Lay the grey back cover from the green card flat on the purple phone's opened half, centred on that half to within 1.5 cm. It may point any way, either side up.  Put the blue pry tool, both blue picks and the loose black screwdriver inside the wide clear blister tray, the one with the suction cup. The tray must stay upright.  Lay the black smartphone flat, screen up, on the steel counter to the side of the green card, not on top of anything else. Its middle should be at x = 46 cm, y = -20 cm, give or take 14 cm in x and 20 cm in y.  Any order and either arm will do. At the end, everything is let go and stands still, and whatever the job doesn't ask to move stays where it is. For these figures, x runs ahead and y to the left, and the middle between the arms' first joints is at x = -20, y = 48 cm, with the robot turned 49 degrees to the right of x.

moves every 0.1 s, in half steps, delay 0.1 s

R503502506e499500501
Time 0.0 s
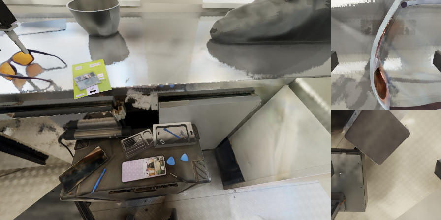C554 R511583195497600500573502432082e484578150 L373564354498600499600501498082e354562308

R512514524503500497500e499500504
R517524547504498496500e493502510
R521534568506496494500e491502517
R525546590509496492500e487502521
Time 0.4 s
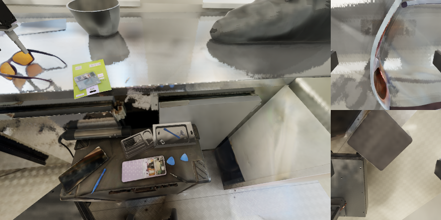C554 R514587205499600504575503434082e482578153 L373564354498600499600501498082e354562308

R525554607510496490500e484502524
R520560619510494490500e484500529
R515566628512492489500e480500531
R507568635513492488500e480500531
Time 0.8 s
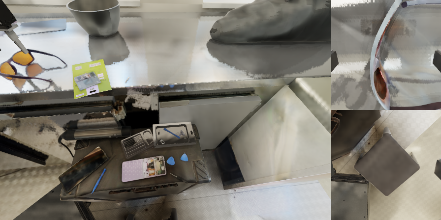C554 R519599231507599514578503437082e478579159 L373564354498600499600501498082e354562308

R499572632513494488500e478500529
R493572631514492486500e477500531
R485570626514492486500e477498531
R481566616513492488500e480498528
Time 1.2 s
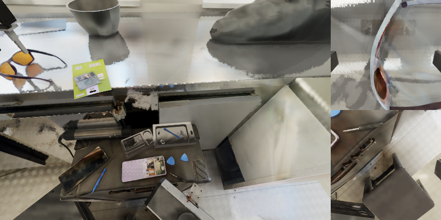C554 R517614261516595527581503442082e474578166 L373564354498600499600501498082e354562308

R478562604512492489500e481496527
R477554592512492489500e483498522
R477546575510492490500e484498518
R481538558509494492500e488498514
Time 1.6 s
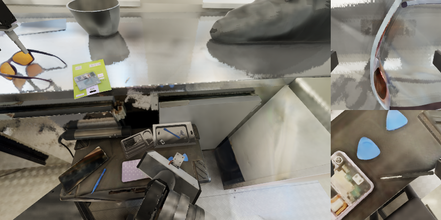C554 R511625283522590538585502448082e469578171 L373564354498600499600501498082e354562308

R486528541506496494500e491498508
R494518523e494500506
R500508506e500500500
R503506497
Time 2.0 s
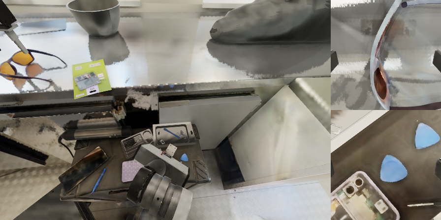C554 R509628288523589540586501449082e468577173 L373564354498600499600501498082e354562308

R506504497
R506504497
R506506497
R504506496
R503502497
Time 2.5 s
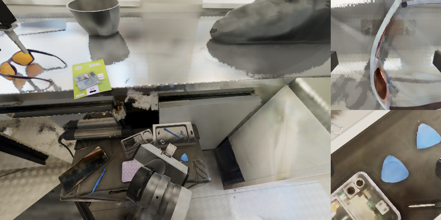C554 R509628288523589540586501449082e468577173 L373564354498600499600501498082e354562308

hold
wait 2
R503506500501500499460
R504510499503498497460
R503510497501498499484
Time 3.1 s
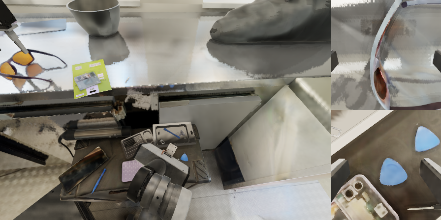C554 R511629288524588542586501449046e468577173 L373564354498600499600501498082e354562308

R503510497501498499494
R504510499
R504508499
R503506500
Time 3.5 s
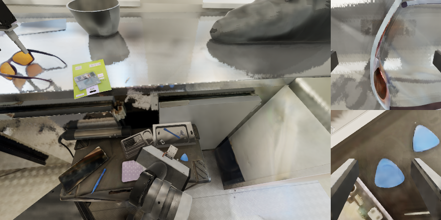C554 R511630288524587542586500450042e468578171 L373564354498600499600501498082e354562308

R501506499503498500500
R501506499
R503506497
R503504500
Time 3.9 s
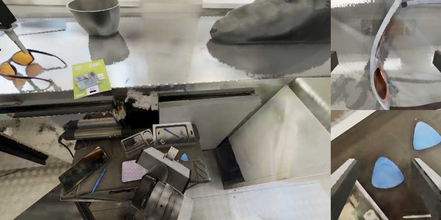C554 R512632288524587544587501451041e468578170 L373564354498600499600501498082e354562308

R501504499
R501504499
R501504501501498499500
R503504500
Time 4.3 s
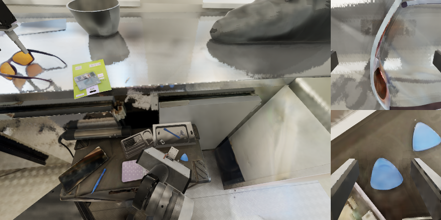C554 R512632288524586544587501451041e468579170 L373564354498600499600501498082e354562308

R503506497
R501504499
R500504500
R501504501
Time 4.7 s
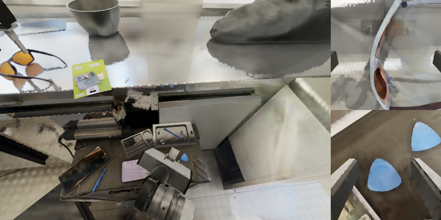C554 R513633288524586544587501451041e468579169 L373564354498600499600501498082e354562308

R501504499501498499500
hold
hold
hold
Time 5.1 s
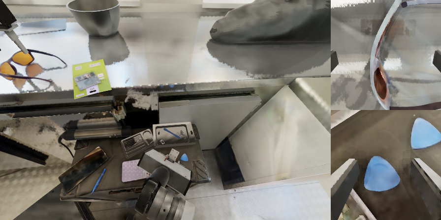C554 R513634287524586545588501452041e468579169 L373564354498600499600501498082e354562308

hold
R494506500
R490512498
R494510497
R499508499
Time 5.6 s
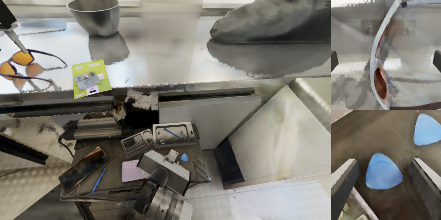C554 R512636287524586545588501452041e468580168 L373564354498600499600501498082e354562308

R500512500
R499508499500500500495
R499502499500500500495
R500500500500500500492
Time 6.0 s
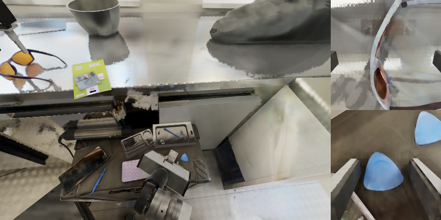C554 R512637287525586545588500452038e468580168 L373564354498600499600501498082e354562308

R500500500500500500495
R500502500500500500492
R500500500500500500495
R500500500500502500492
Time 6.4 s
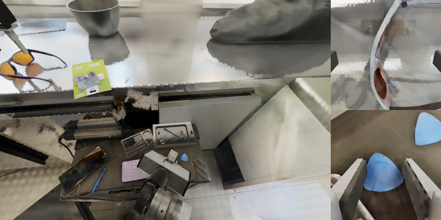C554 R512637287525586546588500452028e468580168 L373564354498600499600501498082e354562308

R500500500500500500495
R500500500500500500492
R500500500500500500495
R499500501500500500492
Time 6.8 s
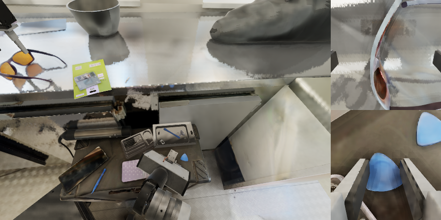C554 R512637287525586546588500452024e468580168 L373564354498600499600501498082e354562308

R500500500500500500495
R500500500500500500495
R501488499500500500495
R499476501500500500506
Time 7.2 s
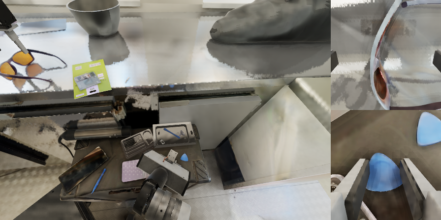C554 R512637287524586545588500452024e468580168 L373564354498600499600501498082e354562308

R500474500
R500472500
R501474501
R501486501
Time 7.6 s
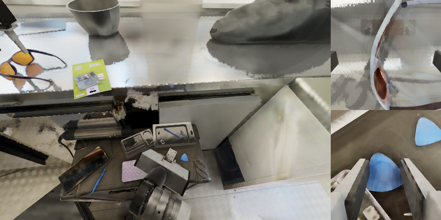C554 R511631287524586545588501452024e468580168 L373564354498600499600501498082e354562308

R501496501
hold
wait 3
R505500511e500494511
R510498543501502501500e495480544
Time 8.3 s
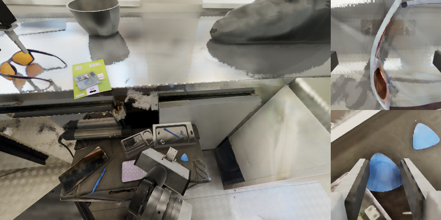C554 R512631287524586545587500451024e468578172 L373564354498600499600501498082e354562308

R510496579e489462578
R495494602e485446597
R478492601e481440596
R467490584500496500500e480444580
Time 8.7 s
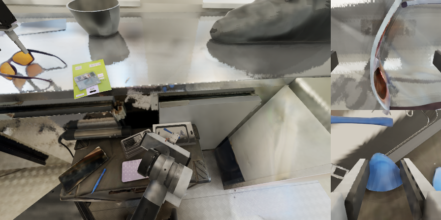C554 R512630306525586545587501451024e466570186 L373564354498600499600501498082e354562308

R471492553e486464549
R487496521e494484520
R497498506
hold
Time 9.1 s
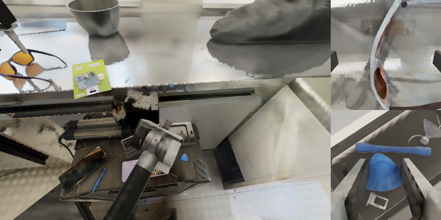C554 R508629313524586545588501452024e463564194 L373564354499600499600501498082e354562308

hold
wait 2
R500510500
R500518500
R500518500
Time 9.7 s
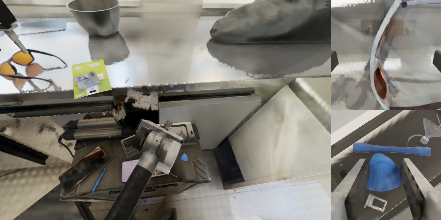C554 R508632313524586545588501452024e463564194 L373564354499600499600501498082e354562308

R500516500500498500500
R499512499
R500510500
R500512500
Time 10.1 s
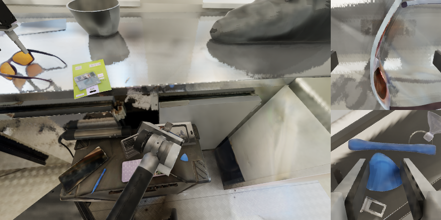C554 R509634313524586545588501453024e464564194 L373564354499600499600501498082e354562308

R499510499e513500496
R500502500500500500514e513500496
R503500500499498499509
hold
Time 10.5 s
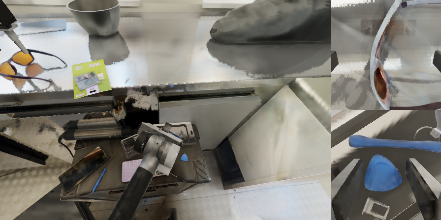C554 R508635314523586546588501453035e465564194 L373564354499600499600501498082e354562308

hold
hold
R500490500
R500478500
R500474500500500500506
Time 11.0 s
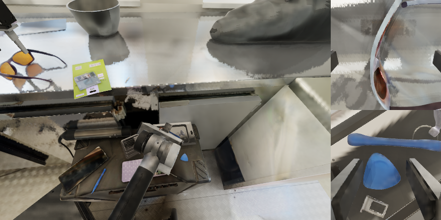C554 R508633314523586545589501453034e465564194 L373564354499600499600501498082e354562308

R500472500500500500506
R500484500
R501496501
hold
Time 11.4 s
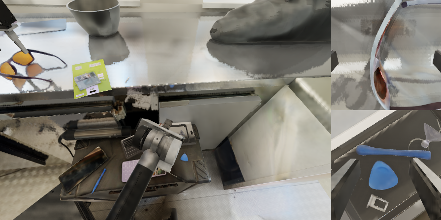C554 R508629314523586546589501454039e466564193 L373564354499600499600501498082e354562308

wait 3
R506500494e506504492
R524502479500494500500e524510479
R545506460497488500500e545514463
R559504443497484500500e562514449
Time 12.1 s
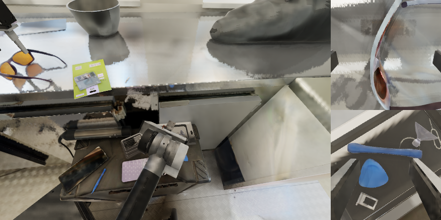C554 R514629308520586547591501459039e473566187 L373564354499600499600501498082e354562308

R561506433497480500500e569516436
R555508428494478500500e568510435
R545506429494480500500e561508436
R534506443497484500500e548504446
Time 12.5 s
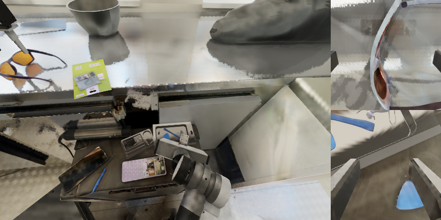C554 R523630296512588547596501473039e483568178 L373564354499600499600501498082e354562308

R520504464497490500500e529502464
R509502483e512500486
R503500497
hold
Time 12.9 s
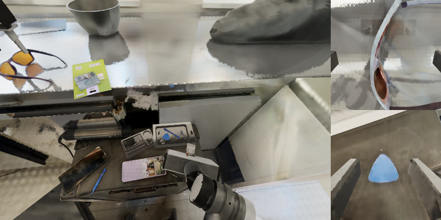C554 R526631290510588546597500477039e488568172 L373564354499600499600501498082e354562308

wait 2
R500502500
R500506500
R500506500
R500504500
R499504501503500500500
R500506500
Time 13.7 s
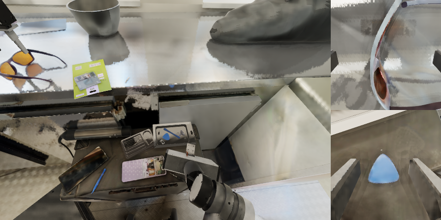C554 R526631291510588547597500477039e488568172 L373564354499600499600501498082e354562308

R499506499
R499506499
R500506500
R500504500
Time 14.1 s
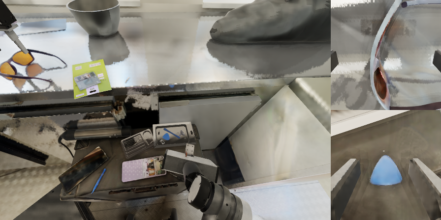C554 R525633291510588547597501478039e488569171 L373564354499600499600501498082e354562308

R500504500
R500506500
R500506500
hold
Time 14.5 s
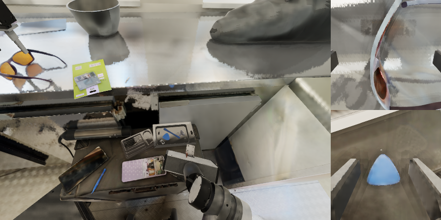C554 R526633291510588547597500477039e488569171 L373564354499600499600501498082e354562308

hold
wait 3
R496510499
R494516497
R494514497
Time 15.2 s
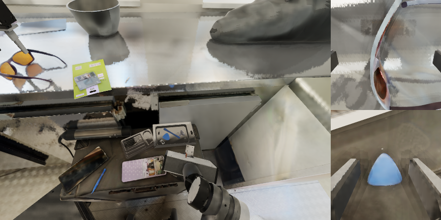C554 R525635290510588547597501477039e487569171 L373564354499600499600501498082e354562308

R499512499
R500514500
R500508500500500500495
R499502499500500500495
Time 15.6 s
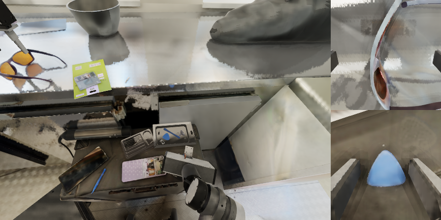C554 R525637291511587548597500477037e487569171 L373564354499600499600501498082e354562308

R499502499500500500492
R499502499500500500492
R499502499500500500492
R500502500500500500492
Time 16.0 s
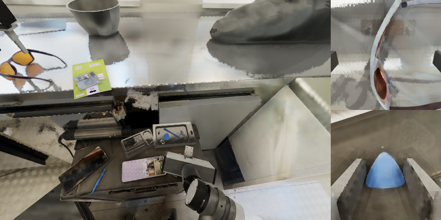C554 R526637291511587548598500478027e487570171 L373564354499600499600501498082e354562308

R499502499500500500492
R499500499500500500492
R499502499499500501492
R500502500500500500495
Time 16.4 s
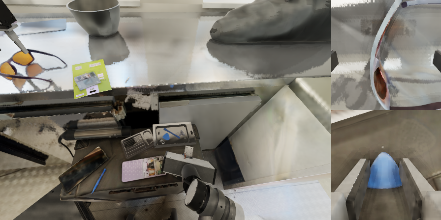C554 R525637291511587548598500478023e486570171 L373564354499600499600501498082e354562308

R500502500500500500495
R499490499500500500506
R500476500
R501472501
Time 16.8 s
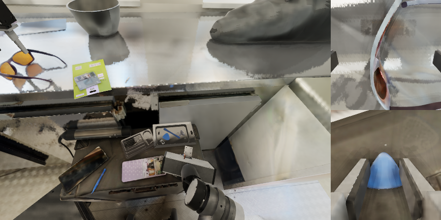C554 R524636290510588547598501478023e487570171 L373564354499600499600501498082e354562308

R501470501
R501474499
R503486500
R501496501
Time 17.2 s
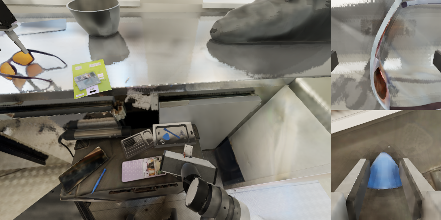C554 R524632290510588547598501478023e487569170 L373564354499600499600501498082e354562308

hold
hold
R501494501500500500509
R501490501
R503494500
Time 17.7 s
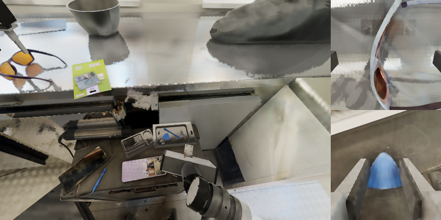C554 R524631290510588547598501478024e488569171 L373564354499600499600501498082e354562308

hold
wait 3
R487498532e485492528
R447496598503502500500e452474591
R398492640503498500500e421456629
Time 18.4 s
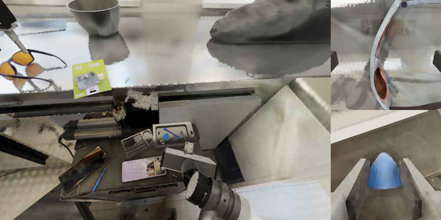C554 R521631298511588547597500477024e484567178 L373564354499600499600501498082e354562308

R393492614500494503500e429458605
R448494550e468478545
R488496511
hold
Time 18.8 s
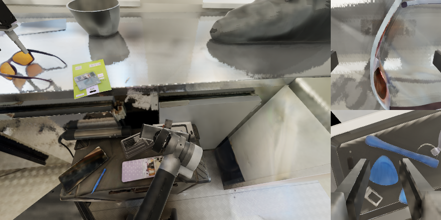C554 R507629313509587548598502479023e475561192 L373564354499600499600501498082e354562308

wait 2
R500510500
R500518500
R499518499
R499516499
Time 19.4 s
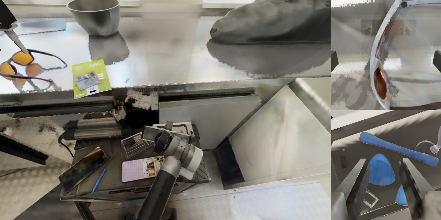C554 R508632313509587548598501479023e474561192 L373564354499600499600501498082e354562308

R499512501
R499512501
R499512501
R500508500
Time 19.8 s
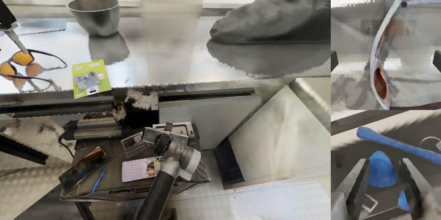C554 R508635313509588547598501479023e474561193 L373564354499600499600501498082e354562308

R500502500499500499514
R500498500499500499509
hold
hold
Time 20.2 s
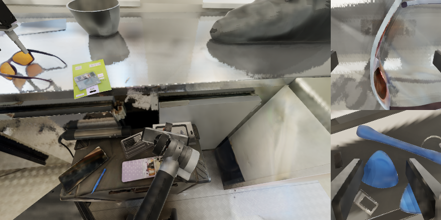C554 R508635313510588547598501479033e474561193 L373564354499600499600501498082e354562308

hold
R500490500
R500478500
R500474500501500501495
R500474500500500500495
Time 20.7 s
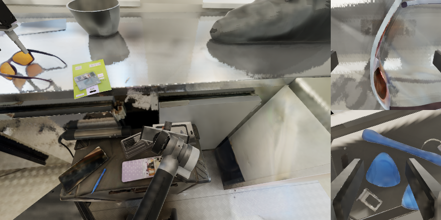C554 R507632313509588547598501479030e474561193 L373564354499600499600501498082e354562308

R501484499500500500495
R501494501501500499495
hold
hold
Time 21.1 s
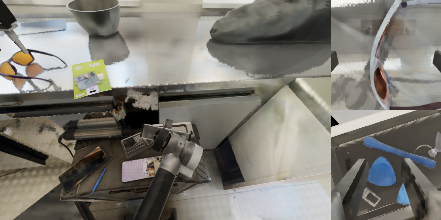C554 R508629313510587548598501479026e475561192 L373564354499600499600501498082e354562308

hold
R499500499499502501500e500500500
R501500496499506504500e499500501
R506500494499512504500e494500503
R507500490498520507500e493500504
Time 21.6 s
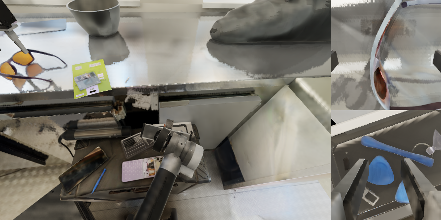C554 R509629313511588546597502474026e474561193 L373564354499600499600501498082e354562308

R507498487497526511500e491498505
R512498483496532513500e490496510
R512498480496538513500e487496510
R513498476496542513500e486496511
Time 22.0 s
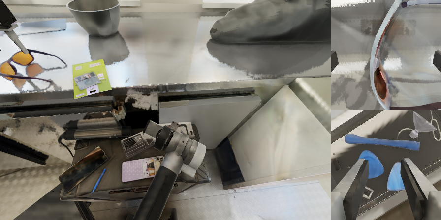C554 R512629308513591540587509451026e472560194 L373564354499600499600501498082e354562308

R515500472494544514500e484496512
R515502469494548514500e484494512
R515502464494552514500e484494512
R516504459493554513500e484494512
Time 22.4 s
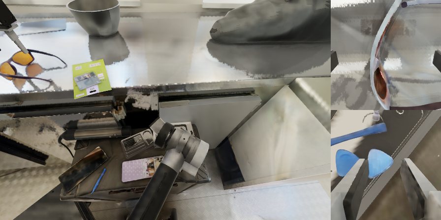C554 R516630301517594530561514422026e469560196 L373564354499600499600501498082e354562308

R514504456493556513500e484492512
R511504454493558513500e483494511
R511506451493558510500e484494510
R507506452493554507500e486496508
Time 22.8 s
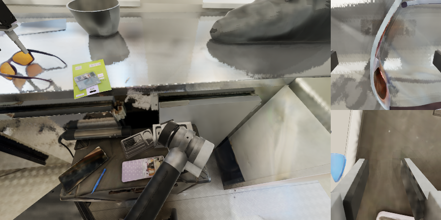C554 R519631290519597516520512403026e465558198 L373564354499600499600501498082e354562308

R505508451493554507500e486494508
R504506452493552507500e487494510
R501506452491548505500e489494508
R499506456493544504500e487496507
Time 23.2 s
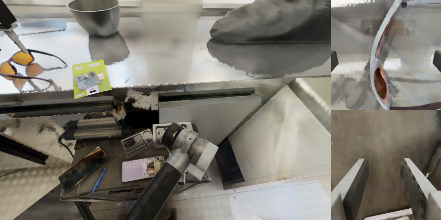C554 R521632279518598502480506402026e462557200 L373564354499600499600501498082e354562308

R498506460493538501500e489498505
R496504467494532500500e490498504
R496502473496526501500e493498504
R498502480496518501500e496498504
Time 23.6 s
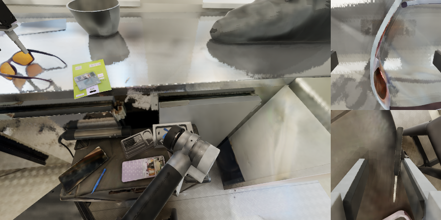C554 R520634272517598493456501410026e461557201 L373564354499600499600501498082e354562308

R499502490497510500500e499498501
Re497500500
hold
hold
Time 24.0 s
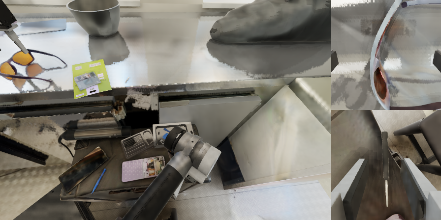C554 R520634270516598491452500412026e460556201 L373564354499600499600501498082e354562308

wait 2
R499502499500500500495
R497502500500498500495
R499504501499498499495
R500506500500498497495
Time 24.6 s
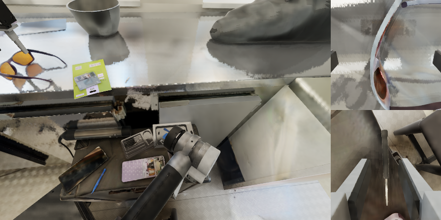C554 R520634270517598491452500412020e460557201 L373564354499600499600501498082e354562308

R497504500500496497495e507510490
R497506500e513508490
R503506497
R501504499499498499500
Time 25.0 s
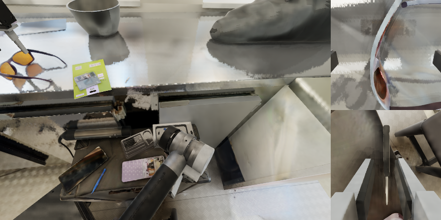C554 R519635271518598491454501411016e461558200 L373564354499600499600501498082e354562308

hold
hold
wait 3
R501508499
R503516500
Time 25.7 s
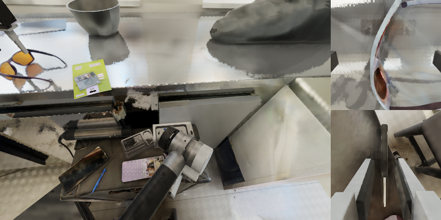C554 R519636271519598491455500411016e461558200 L373564354499600499600501498082e354562308

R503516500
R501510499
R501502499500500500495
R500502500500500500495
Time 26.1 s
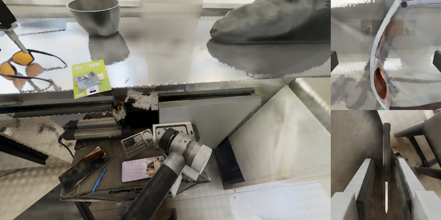C554 R519637271519598491455500411014e462558200 L373564354499600499600501498082e354562308

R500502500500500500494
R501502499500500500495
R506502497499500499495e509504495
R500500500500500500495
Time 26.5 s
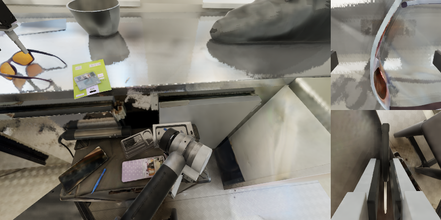C554 R519637270518598490455499411004e462558200 L373564354499600499600501498082e354562308

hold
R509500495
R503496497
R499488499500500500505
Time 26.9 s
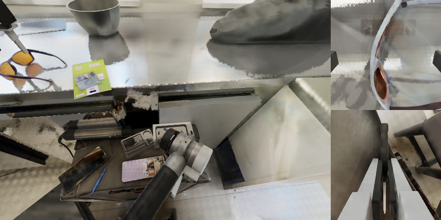C554 R519637271518598491455500411004e462558200 L373564354499600499600501498082e354562308

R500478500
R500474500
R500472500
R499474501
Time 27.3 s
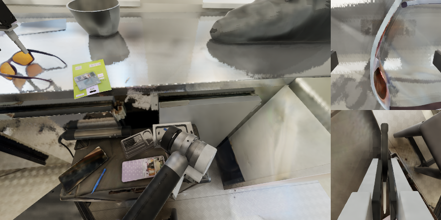C554 R520632270518598491455500411004e462558199 L373564354499600499600501498082e354562308

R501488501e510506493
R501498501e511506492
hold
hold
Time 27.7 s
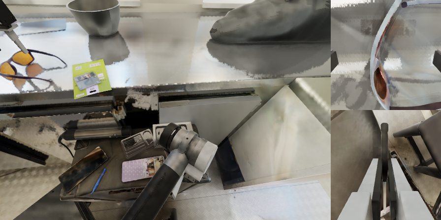C554 R519631270518598491456500410004e463559199 L373564354499600499600501498082e354562308

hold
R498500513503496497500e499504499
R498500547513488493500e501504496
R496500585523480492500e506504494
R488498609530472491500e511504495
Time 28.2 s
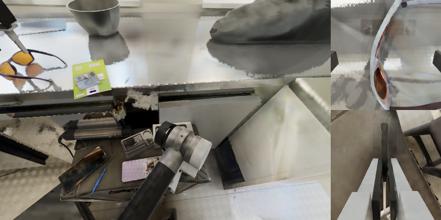C554 R518631281522597502463511408004e463560198 L373564354499600499600501498082e354562308

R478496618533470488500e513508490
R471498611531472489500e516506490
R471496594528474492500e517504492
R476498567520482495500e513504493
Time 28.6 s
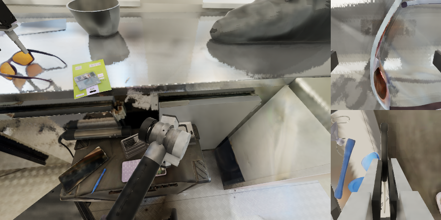C554 R512629305525591532485536408004e466561197 L373564354499600500600501498082e354562308

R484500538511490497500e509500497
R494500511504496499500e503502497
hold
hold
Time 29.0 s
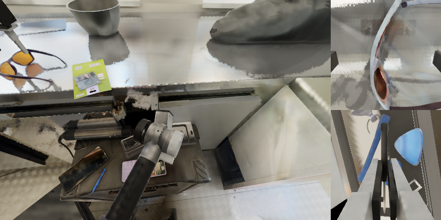C554 R510629310525589537489541409004e467561196 L373564354499600500600501498082e354562308

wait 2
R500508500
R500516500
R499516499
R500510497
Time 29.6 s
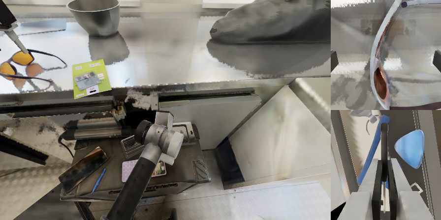C554 R511631310525589538489541410004e467561196 L373564354499600500600501498082e354562308

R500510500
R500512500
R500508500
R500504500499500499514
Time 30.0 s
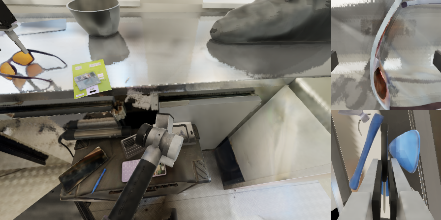C554 R511634310525589537489541409004e467561196 L373564354499600500600501498082e354562308

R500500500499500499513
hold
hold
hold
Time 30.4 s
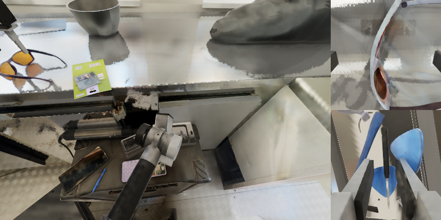C554 R511634310526589537490541409017e467561196 L373564354499600500600501498082e354562308

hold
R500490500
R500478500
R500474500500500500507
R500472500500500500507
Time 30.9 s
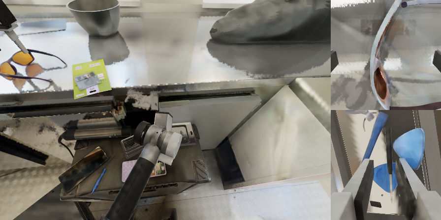C554 R510631310525589537490540409022e467561196 L373564354499600500600501498082e354562308

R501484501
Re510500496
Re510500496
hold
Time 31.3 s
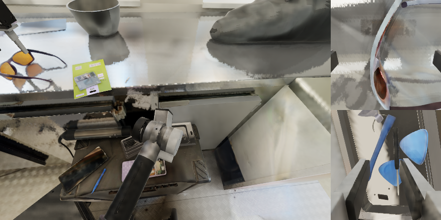C554 R510628310526589537490541409024e468561196 L373564354499600500600501498082e354562308

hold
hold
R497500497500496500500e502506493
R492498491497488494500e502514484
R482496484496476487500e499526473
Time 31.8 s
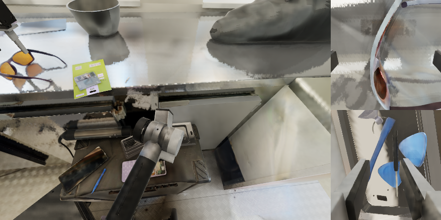C554 R510628310526589537494540409024e469563194 L373564354499600500600501498082e354562308

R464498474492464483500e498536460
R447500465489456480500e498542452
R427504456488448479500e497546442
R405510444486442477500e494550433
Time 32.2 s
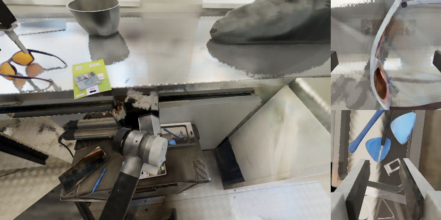C554 R496627301526588540537529412024e468572182 L373564354499600500600501498082e354562308

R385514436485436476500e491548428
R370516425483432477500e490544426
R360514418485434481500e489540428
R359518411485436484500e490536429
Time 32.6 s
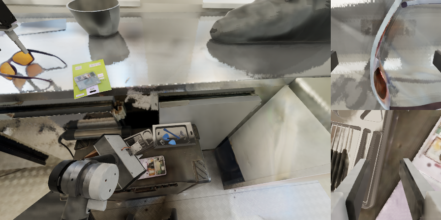C554 R471629287521589542575513435024e466580170 L373564354499600500600501498082e354562308

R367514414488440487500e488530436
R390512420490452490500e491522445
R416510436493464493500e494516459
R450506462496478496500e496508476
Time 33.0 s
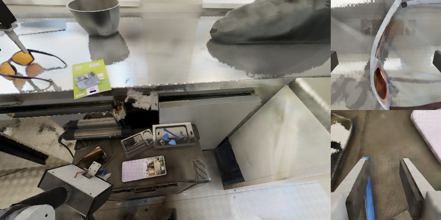C554 R447631271513590541595501468024e464585159 L373564354499600500600501498082e354562308

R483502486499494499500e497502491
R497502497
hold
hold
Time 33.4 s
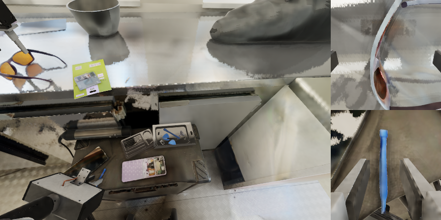C554 R445632269512590541596501470024e464586156 L373564354499600500600501498082e354562308

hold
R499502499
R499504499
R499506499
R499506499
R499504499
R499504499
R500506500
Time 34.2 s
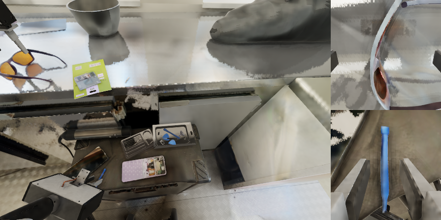C554 R444632268512590541596501471024e464586156 L373564354499600500600501498082e354562308

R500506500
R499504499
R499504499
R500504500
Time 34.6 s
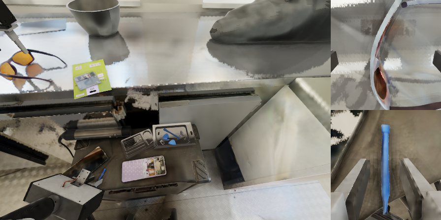C554 R444633268512590541596501471024e464586156 L373564354499600500600501498082e354562308

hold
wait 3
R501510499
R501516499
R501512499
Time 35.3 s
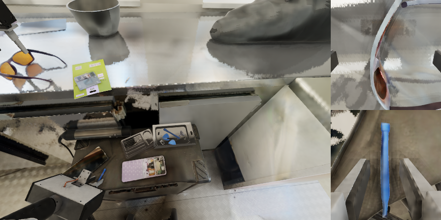C554 R444635268512590541596501471024e463586155 L373564354499600500600501498082e354562308

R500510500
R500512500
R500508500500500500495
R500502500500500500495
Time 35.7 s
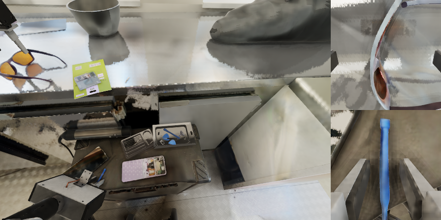C554 R445637269512590541596501470021e463586155 L373564354499600500600501498082e354562308

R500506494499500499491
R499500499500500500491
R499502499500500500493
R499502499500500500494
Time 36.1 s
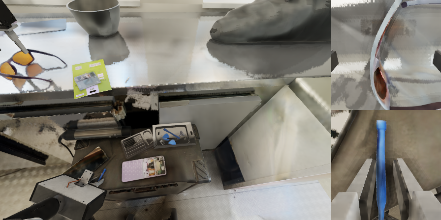C554 R445637269513590541595500470010e463586155 L373564354499600500600501498082e354562308

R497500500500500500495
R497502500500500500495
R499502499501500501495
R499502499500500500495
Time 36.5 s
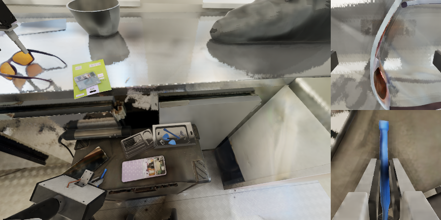C554 R445637269512590543596501471007e463586154 L373564354499600500600501498082e354562308

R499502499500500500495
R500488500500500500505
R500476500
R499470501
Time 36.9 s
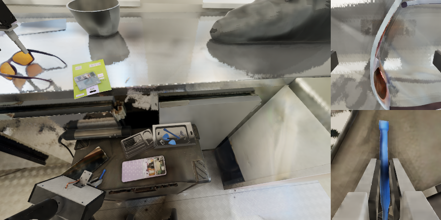C554 R445636267513591540595500470007e463586155 L373564354499600500600501498082e354562308

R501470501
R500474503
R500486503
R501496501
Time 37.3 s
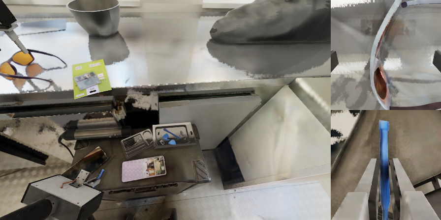C554 R445631268513590541595500470007e464586156 L373564354499600500600501498082e354562308

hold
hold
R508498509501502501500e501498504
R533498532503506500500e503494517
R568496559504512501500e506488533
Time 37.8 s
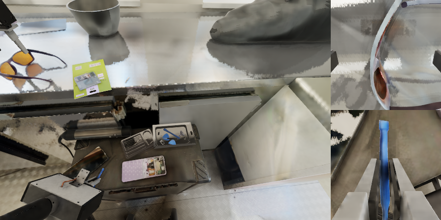C554 R448631270513590541595501468007e464585158 L373564354499600500600501498082e354562308

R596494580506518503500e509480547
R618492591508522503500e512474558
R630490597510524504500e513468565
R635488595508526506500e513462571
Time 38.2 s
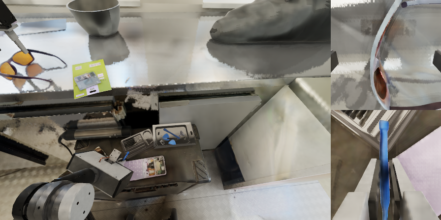C554 R472630289517588544589505454007e466580169 L373564354499600500600501498082e354562308

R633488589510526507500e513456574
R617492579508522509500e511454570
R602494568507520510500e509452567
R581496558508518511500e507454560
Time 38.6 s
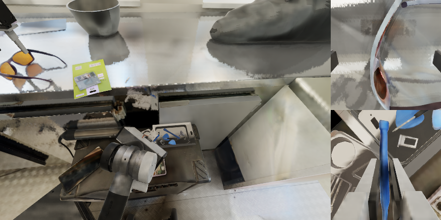C554 R498629307520587546578514440007e469571183 L373564354499600500600501498082e354562308

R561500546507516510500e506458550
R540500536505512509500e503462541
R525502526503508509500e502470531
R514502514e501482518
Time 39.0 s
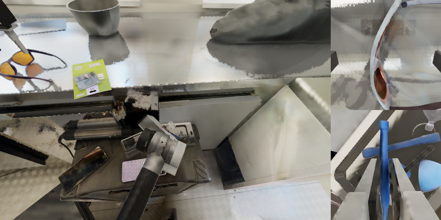C554 R508630315518586547571522433007e469563192 L373564354499600500600501498082e354562308

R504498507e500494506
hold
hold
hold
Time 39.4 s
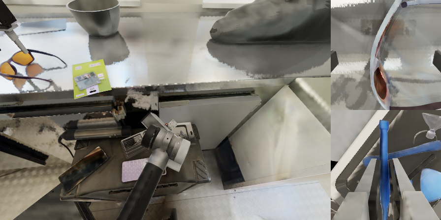C554 R508629316518586547571522433007e470561194 L373564354499600500600501498082e354562308

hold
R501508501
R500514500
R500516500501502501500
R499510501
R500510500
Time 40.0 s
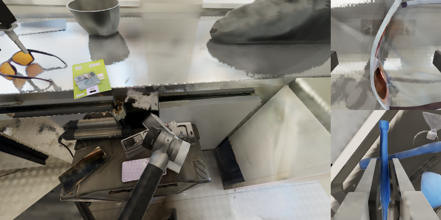C554 R509632316518586548570523433007e469561195 L373564354499600500600501498082e354562308

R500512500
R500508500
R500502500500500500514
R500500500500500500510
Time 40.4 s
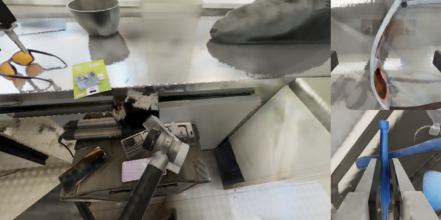C554 R509634316518586548570523432016e469561195 L373564354499600500600501498082e354562308

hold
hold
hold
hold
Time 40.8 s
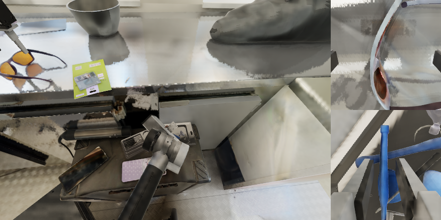C554 R509634316518586548570523432017e469561195 L373564354499600500600501498082e354562308

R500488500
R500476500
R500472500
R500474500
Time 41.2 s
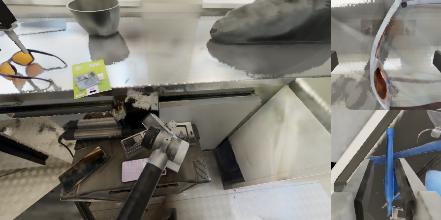C554 R508629316518586548570523433017e469561195 L373564354499600500600501498082e354562308

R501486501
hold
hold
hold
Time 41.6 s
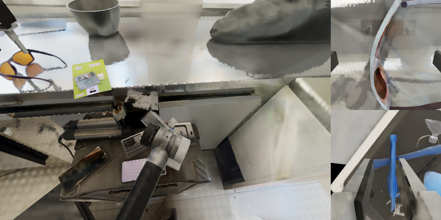C554 R508627317518586548570523433017e471562192 L373564354499600500600501498082e354562308

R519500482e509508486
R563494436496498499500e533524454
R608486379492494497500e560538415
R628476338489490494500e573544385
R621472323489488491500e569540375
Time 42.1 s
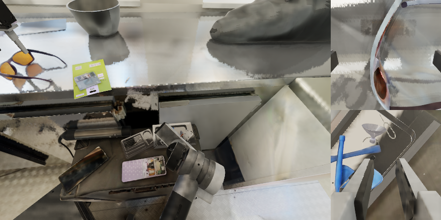C554 R527624294517588544575518436017e479567180 L373564354499600500600501498082e354562308

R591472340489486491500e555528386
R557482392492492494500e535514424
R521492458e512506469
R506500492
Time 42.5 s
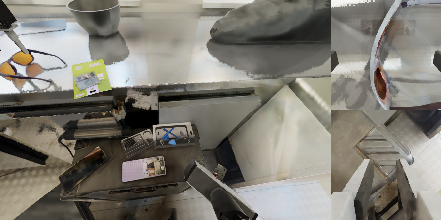C554 R540619271518590541579511440017e488572163 L373564354499600500600501498082e354562308

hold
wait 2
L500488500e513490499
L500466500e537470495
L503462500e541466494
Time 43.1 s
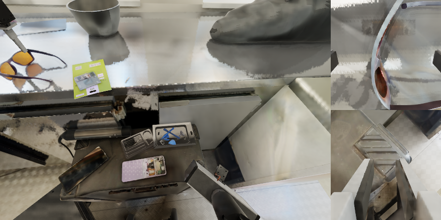C554 R540619271518590541579511440017e489572162 L373561355498600500600502498082e356560308

L504480499e520482498
L501496499
hold
hold
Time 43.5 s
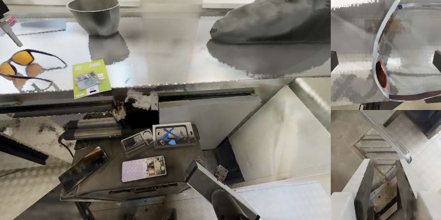C554 R540619271518590541579511440017e489572162 L374559354498600500600502498082e360556307

hold
L503500500e501498501
L513498502501498501500e501496501
L525494503503498503500e504494504
L538492505506498503500e507492504
L547492505506496503500e510490504
L557492501507494504500e511486506
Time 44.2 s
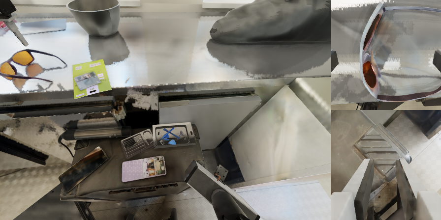C554 R540619271518590541579511440017e489572162 L381557355496600502600504501082e361555308

L566490500510494504500e511484506
L572490497510494504500e513482507
L578492492511490506500e515480507
L581494486511490506500e517478506
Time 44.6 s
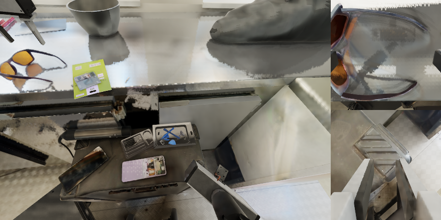C554 R540619271518590541579511440017e489572162 L396556354492599510599507509082e364552309

L581498480511490506500e517478506
L580502476514486506500e517476506
L577506473514486506500e517476506
L573510469514484506500e517474506
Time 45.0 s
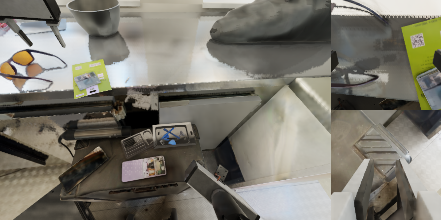C554 R540619271518590541579511440017e489572162 L414556349487597518598510520082e368547311

L567512469515482505500e518474505
L560516467515482505500e517476503
L553520468515482505500e517476503
L544524471515482505500e516476502
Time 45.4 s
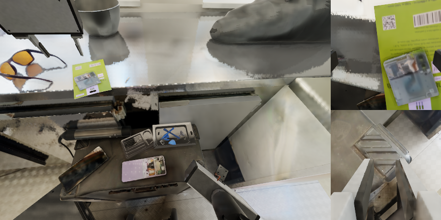C554 R540619271518590541579511440017e489572162 L427560342480594526593509535082e371541311

L537526472516480502500e514478500
L532526478516480502500e513478502
L524524482516480502500e513478502
L519522485516482502500e513482499
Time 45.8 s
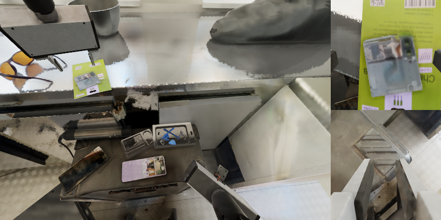C554 R540619271518590541579511440017e489572162 L435566337474591534586505551082e374537312

L513522488513484502500e510484499
L509518492511486500500e507488499
L507514496508488500500e507490499
L504510496506492500500e506492500
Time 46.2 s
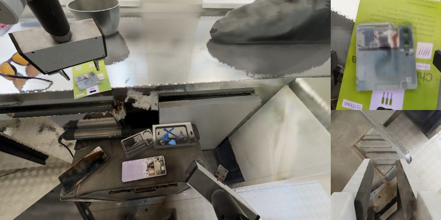C554 R540619271518590541579511440017e489572162 L437570335470588538580501560082e376534312

L501504499506496500500e503496500
Le500498500
hold
hold
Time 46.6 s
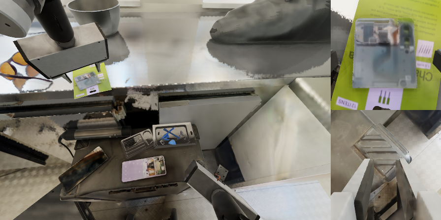C554 R540619271518590541579511440017e489572162 L437571334470587539579500561082e376533311

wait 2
L500504500500500500494
L499506501501500501494
L499506501
L499504501
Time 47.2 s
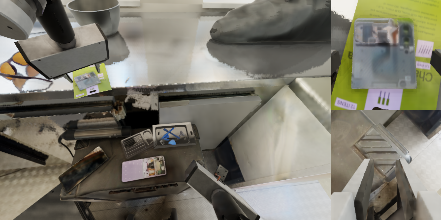C554 R540619271518590541579511440017e489572162 L437571335469586540579500561078e376533312

L499504501e497494511
L497506500501502501500e497492511
L497504503
hold
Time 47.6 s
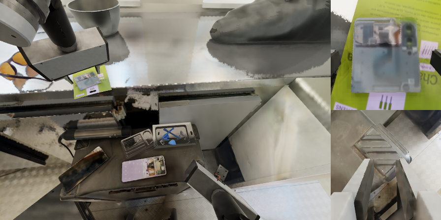C554 R540619271518590541579511440017e489572162 L437573335469586541579500561078e376533313

L499504501501500501500
L499506501
L500504500501500501500
L499504501
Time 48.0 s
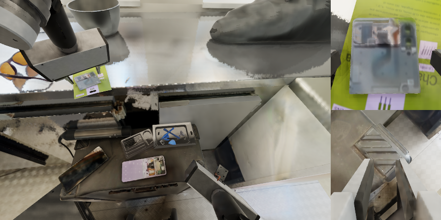C554 R540619271518590541579511440017e489572162 L437573335468585542579500561078e376533313

L499504501501500501500
hold
hold
hold
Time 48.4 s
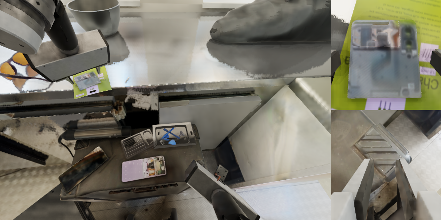C554 R540619271518590541579511440017e489572162 L436573336468585542579500561078e376533313

hold
L500510497
L499520496
L497520497
L499516499
L501514499
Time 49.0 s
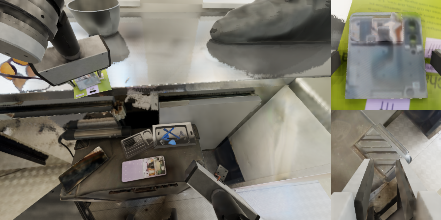C554 R540619271518590541579511440017e489572162 L436576335468584543580500560078e375534312

L500510500500500500495
L499506499501498499495
L497510500501498499492
L499502499500498500492
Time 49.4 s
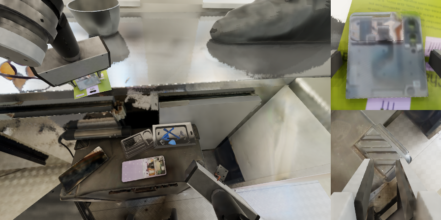C554 R540619271518590541579511440017e489572162 L436576335468584544581500559071e375535312

L497506503499496499492
L497502500499496499492
L499500499501498499492
L500502500500500500492
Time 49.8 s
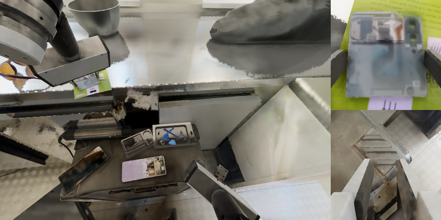C554 R540619271518590541579511440017e489572162 L436576335468584543580500560064e375535312

L500504500500500500492
L500502500500500500495
L500502500500500500495
L500490500500500500506
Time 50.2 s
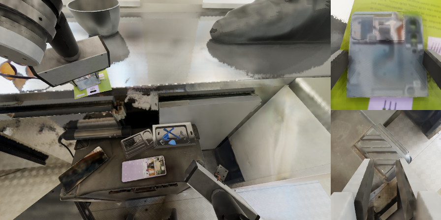C554 R540619271518590541579511440017e489572162 L436576335468584543580500560064e375535312

L500478500
L500474500
L500472500
L501472501
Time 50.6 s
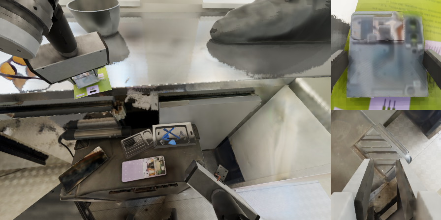C554 R540619271518590541579511440017e489572162 L436572335468584543580500561064e376534312

L501478501
L500490500
hold
hold
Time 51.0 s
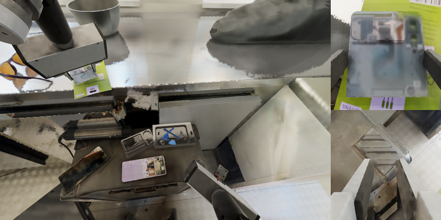C554 R540619271518590541579511440017e489572162 L436570335468585543580500561064e376532312

hold
L504500499500502500500e500500500
L514502500497512497500e497502503
L527502499494528497500e491506508
L537502495494540497500e490506513
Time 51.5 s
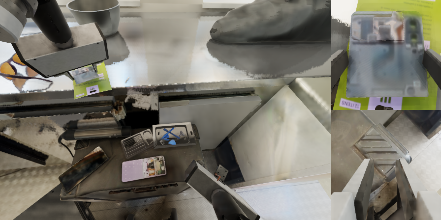C554 R540619271518590541579511440017e489572162 L439569335474586544586500551064e376532313

L544502491493550496500e487508515
L550502485493558496500e483512517
L554498478496564496500e481510518
L553496471499568496500e480510519
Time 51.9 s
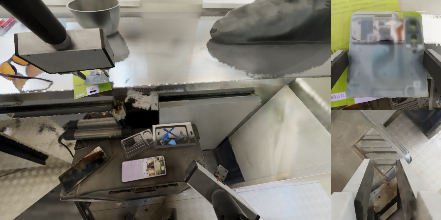C554 R540619271518590541579511440017e489572162 L451569331497589546600498509064e373534316

L553496463501570499500e480512519
L549494456504570499500e481510518
L543490450506568497500e480510519
L533492451507562499500e481510515
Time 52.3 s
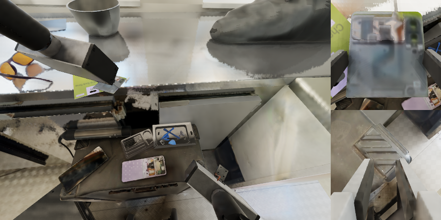C554 R540619271518590541579511440017e489572162 L462567321524587543590497456064e369536320

L528492451507556499500e483510514
L521492458507546499500e486508511
L513494468506532497500e490506510
L506498480504518499500e494502506
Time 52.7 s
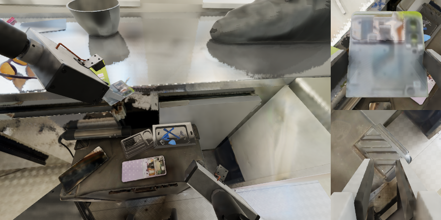C554 R540619271518590541579511440017e489572162 L467565312539585536569499427064e366538323

L500500494501506501500e497500503
hold
hold
hold
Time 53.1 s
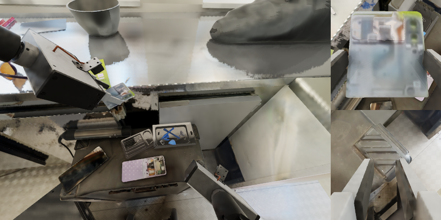C554 R540619271518590541579511440017e489572162 L468566311540585535566500425064e366539322

hold
L509512495499504499500e499510493
L531548481497512500500e498534474
L556594463496522501500e500558448
L568634443496532501500e496578426
L564660428497536500500e489588411
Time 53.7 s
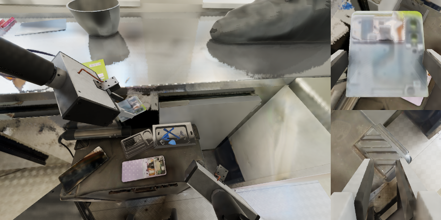C554 R540619271518590541579511440017e489572162 L479583304546585526552498415064e365549312

L551676415499538501500e484588399
L534674406500538503500e482576398
L517658406501536501500e479562406
L504624418501528501500e480546425
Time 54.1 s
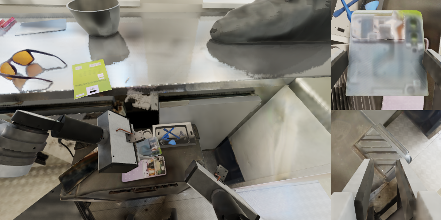C554 R540619271518590541579511440017e489572162 L489618286552584513525500403064e362563294

L500574448500516500500e488526453
L498528477e495510483
L497506494
hold
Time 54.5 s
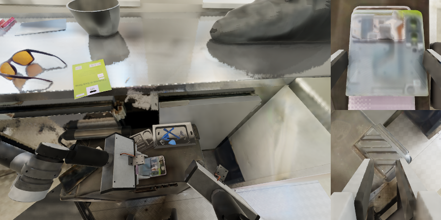C554 R540619271518590541579511440017e489572162 L488628279553584509518500402064e361568286

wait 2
L510508504
L518514507
L518512507
L517510506
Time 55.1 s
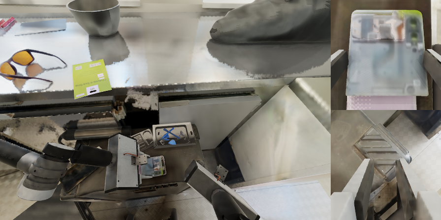C554 R540619271518590541579511440017e489572162 L491630280553584509518499402064e362566286

L514510506
L513508504
L510506502
L506508500
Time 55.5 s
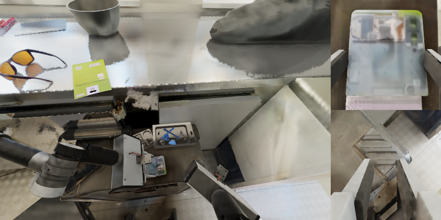C554 R540619271518590541579511440017e489572162 L494632280553584509518499402064e365564285

L503510500
L500506500
L500502500500500500519
L500500500500500500519
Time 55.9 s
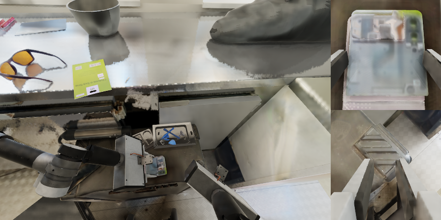C554 R540619271518590541579511440017e489572162 L494634280553584509518499402078e365564285

L500500500500500500505
hold
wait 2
L500488500
L500476500
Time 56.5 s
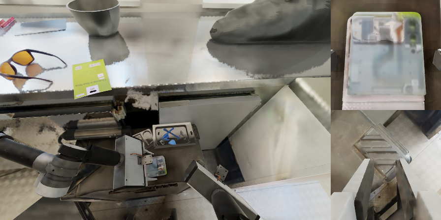C554 R540619271518590541579511440017e489572162 L494633280553584509518499402083e365564285

L500472500
L501470499
L501484501
L501496501
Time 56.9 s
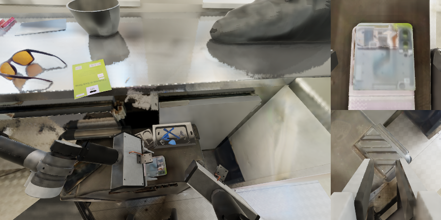C554 R540619271518590541579511440017e489572162 L495627280554584509518499402083e365564286

hold
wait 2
L494504494e497506494
L478510480500496500500e481524480
L457516464497492500500e461546460
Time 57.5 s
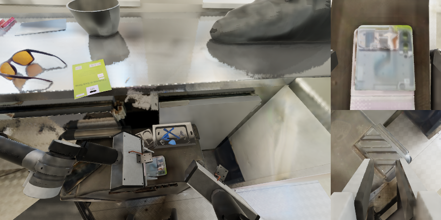C554 R540619271518590541579511440017e489572162 L493628279554584510519500402083e362567283

L437520452496488499500e439562439
L415522455496480499500e421570424
L395518463496472499500e406568410
L379512481496466499500e396562400
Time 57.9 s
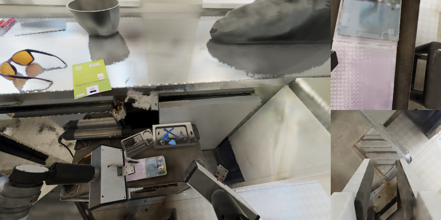C554 R540619271518590541579511440017e489572162 L476630271553583517534498406083e347579268

L363508496496462501500e392548393
L351508510496458504500e393534395
L351506518497458506500e400520402
L362504521497462506500e415508418
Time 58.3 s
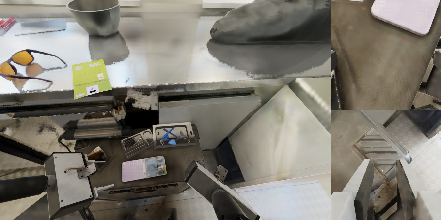C554 R540619271518590541579511440017e489572162 L445630275544584531561498421083e327587248

L391500519499470504500e435502438
L432504510499482504500e462498464
L476500504500494503500e488498487
L496500499
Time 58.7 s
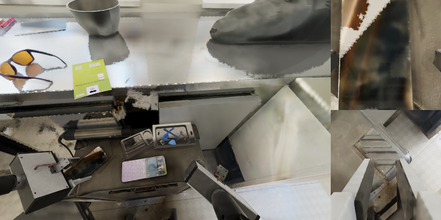C554 R540619271518590541579511440017e489572162 L429631278536586537572499431083e316588238

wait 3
L499502501
L499504501501500499500
L499504501e492514549
L496506501e493516562
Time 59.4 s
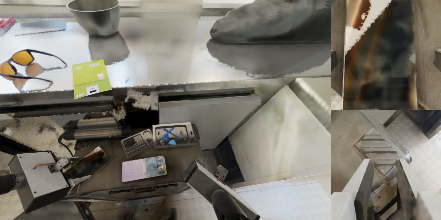C554 R540619271518590541579511440017e489572162 L429632277536586536573499431083e316588240

L498502507
L499502504
L499504501501498499500e497506531
L497504503e495508538
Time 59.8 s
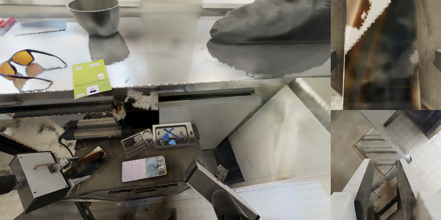C554 R540619271518590541579511440017e489572162 L428632278536585537573499432083e315590247

L497504506
L499504504
L497504503
Le497502520
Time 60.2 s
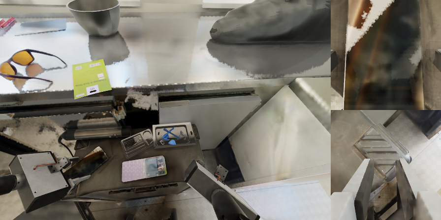C554 R540619271518590541579511440017e489572162 L428633279536585538573500432083e314591251

Le498502518
hold
hold
hold
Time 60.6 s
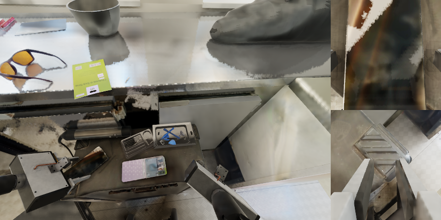C554 R540619271518590541579511440017e489572162 L428633279536585538573499432083e314591253

L499508501
L496514501
L497518500
L499518501
L499514501
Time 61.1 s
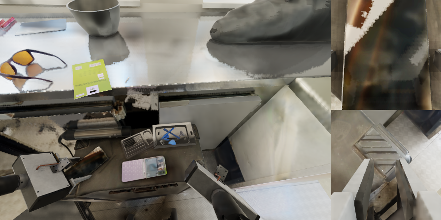C554 R540619271518590541579511440017e489572162 L427636279536585538573499432083e313591254

L500508500500500500460
L500502500500500500460
L499502499500500500460
L500502500499498499460
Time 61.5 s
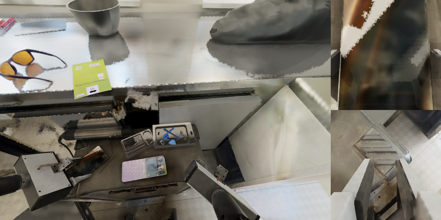C554 R540619271518590541579511440017e489572162 L427636279537585539573500431074e313591254

L500502500499498499460
L499490499
L499478499
L501472499
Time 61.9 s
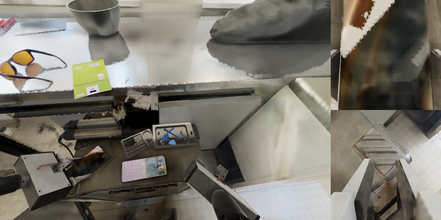C554 R540619271518590541579511440017e489572162 L427635279536585538573499432074e313591254

L501472499e508500509
L501472501e508500511
L503482503
L500496500
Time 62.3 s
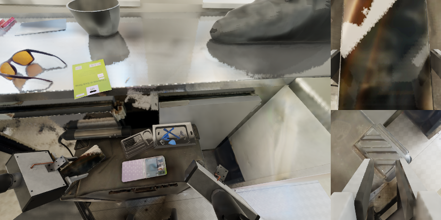C554 R540619271518590541579511440017e489572162 L427631279536585538573499432074e314591254

hold
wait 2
L508496503500502500490e508500509
L531490512500506500490e528498526
L559478524501510499490e551492548
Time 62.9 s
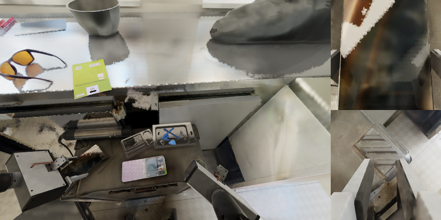C554 R540619271518590541579511440017e489572162 L429630279536586537572499431074e318590259

L583462537500514497490e574484571
L601444547500518497490e592472589
L614426555501520499490e604458600
L618410556501520499490e613440605
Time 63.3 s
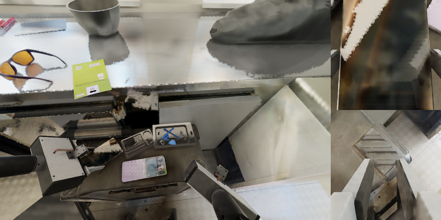C554 R540619271518590541579511440017e489572162 L449620288541586531562498421074e335584275

L621388559503520497490e614422610
L613374557504522499490e610404605
L602364551501522499490e601392597
L591356543501520499490e590384585
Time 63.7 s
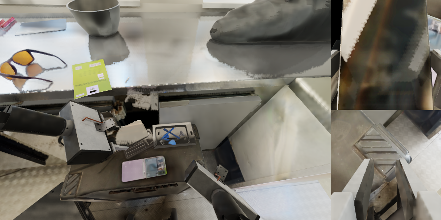C554 R540619271518590541579511440017e489572162 L473596298546586523548498412074e357566296

L574360534503516500490e578382569
L559370524503514500490e563390556
L545386515501512499490e546406542
L530414510501510499490e529428530
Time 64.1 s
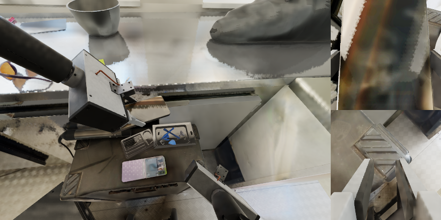C554 R540619271518590541579511440017e489572162 L486569303549585518537499407074e371545308

L518448507501506499490e517458517
L507480504e506484506
L500496500
hold
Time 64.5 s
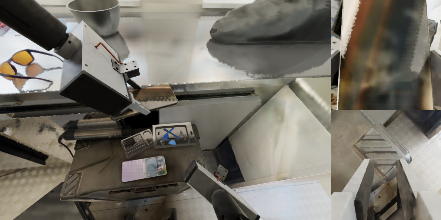C554 R540619271518590541579511440017e489572162 L488563304549585518535499406074e373538312

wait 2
L502510523501502501490e494496511
L506532581501508504490e484482541
L504546654501512507490e467466573
L496542709500510506490e457450588
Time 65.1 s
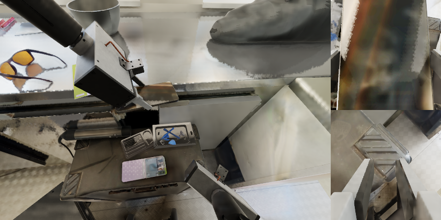C554 R540619271518590541579511440017e489572162 L490569320548587514528500404074e370534320

L481524729499504499490e452446588
L473504706499500493490e452452574
L476496637500498494490e468466547
L489494555e487486518
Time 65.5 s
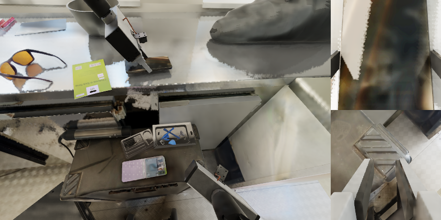C554 R540619271518590541579511440017e489572162 L486572361551585513526499403074e362526334

L498498510
hold
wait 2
L500510500
L500522500
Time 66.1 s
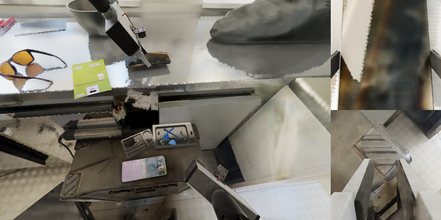C554 R540619271518590541579511440017e489572162 L486572362551585513526499403074e361525335

L500526500
L499518499
L499512499
L500512500e502516490
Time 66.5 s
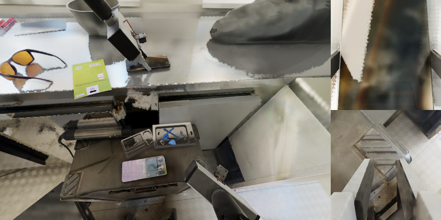C554 R540619271518590541579511440017e489572162 L485576362551585513526499403074e361527334

L500508500500500500514e504514490
L500504497500500500509
hold
hold
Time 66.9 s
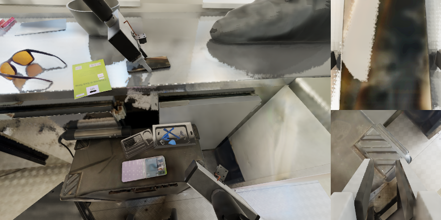C554 R540619271518590541579511440017e489572162 L486577362551585513526500403085e361528334

hold
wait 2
L500488500
L500476500
L501472501
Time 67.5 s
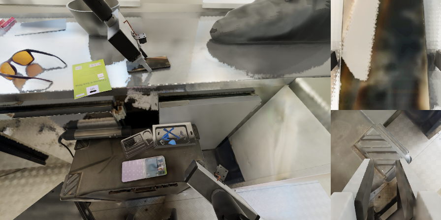C554 R540619271518590541579511440017e489572162 L486575362551585513526500403084e361527334

L501470501
L500472500
L500472500
L501472501e507498493
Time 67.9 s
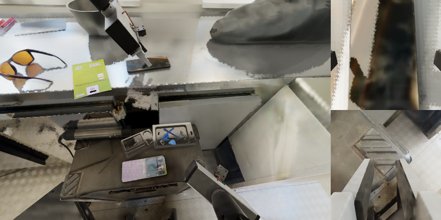C554 R540619271518590541579511440017e489572162 L486569362551585513525500403084e362525334

L503476500e509502492
L501490499
hold
hold
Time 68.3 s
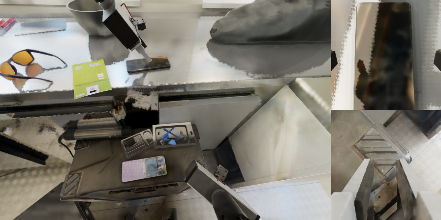C554 R540619271518590541579511440017e489572162 L486566362551585513526499403084e363525333

hold
hold
hold
hold
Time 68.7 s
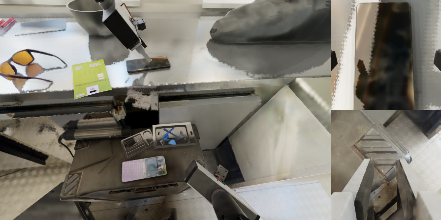C554 R540619271518590541579511440017e489572162 L486566362551585513526499403084e363525333

hold
hold
hold
hold
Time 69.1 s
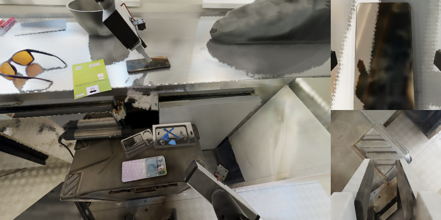C554 R540619271518590541579511440017e489572162 L486566362551585513526499403084e363525333

hold
hold
hold
hold
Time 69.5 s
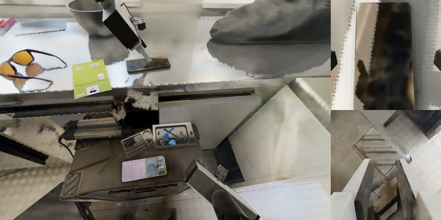C554 R540619271518590541579511440017e489572162 L486566362551585513526499403084e363525333

done
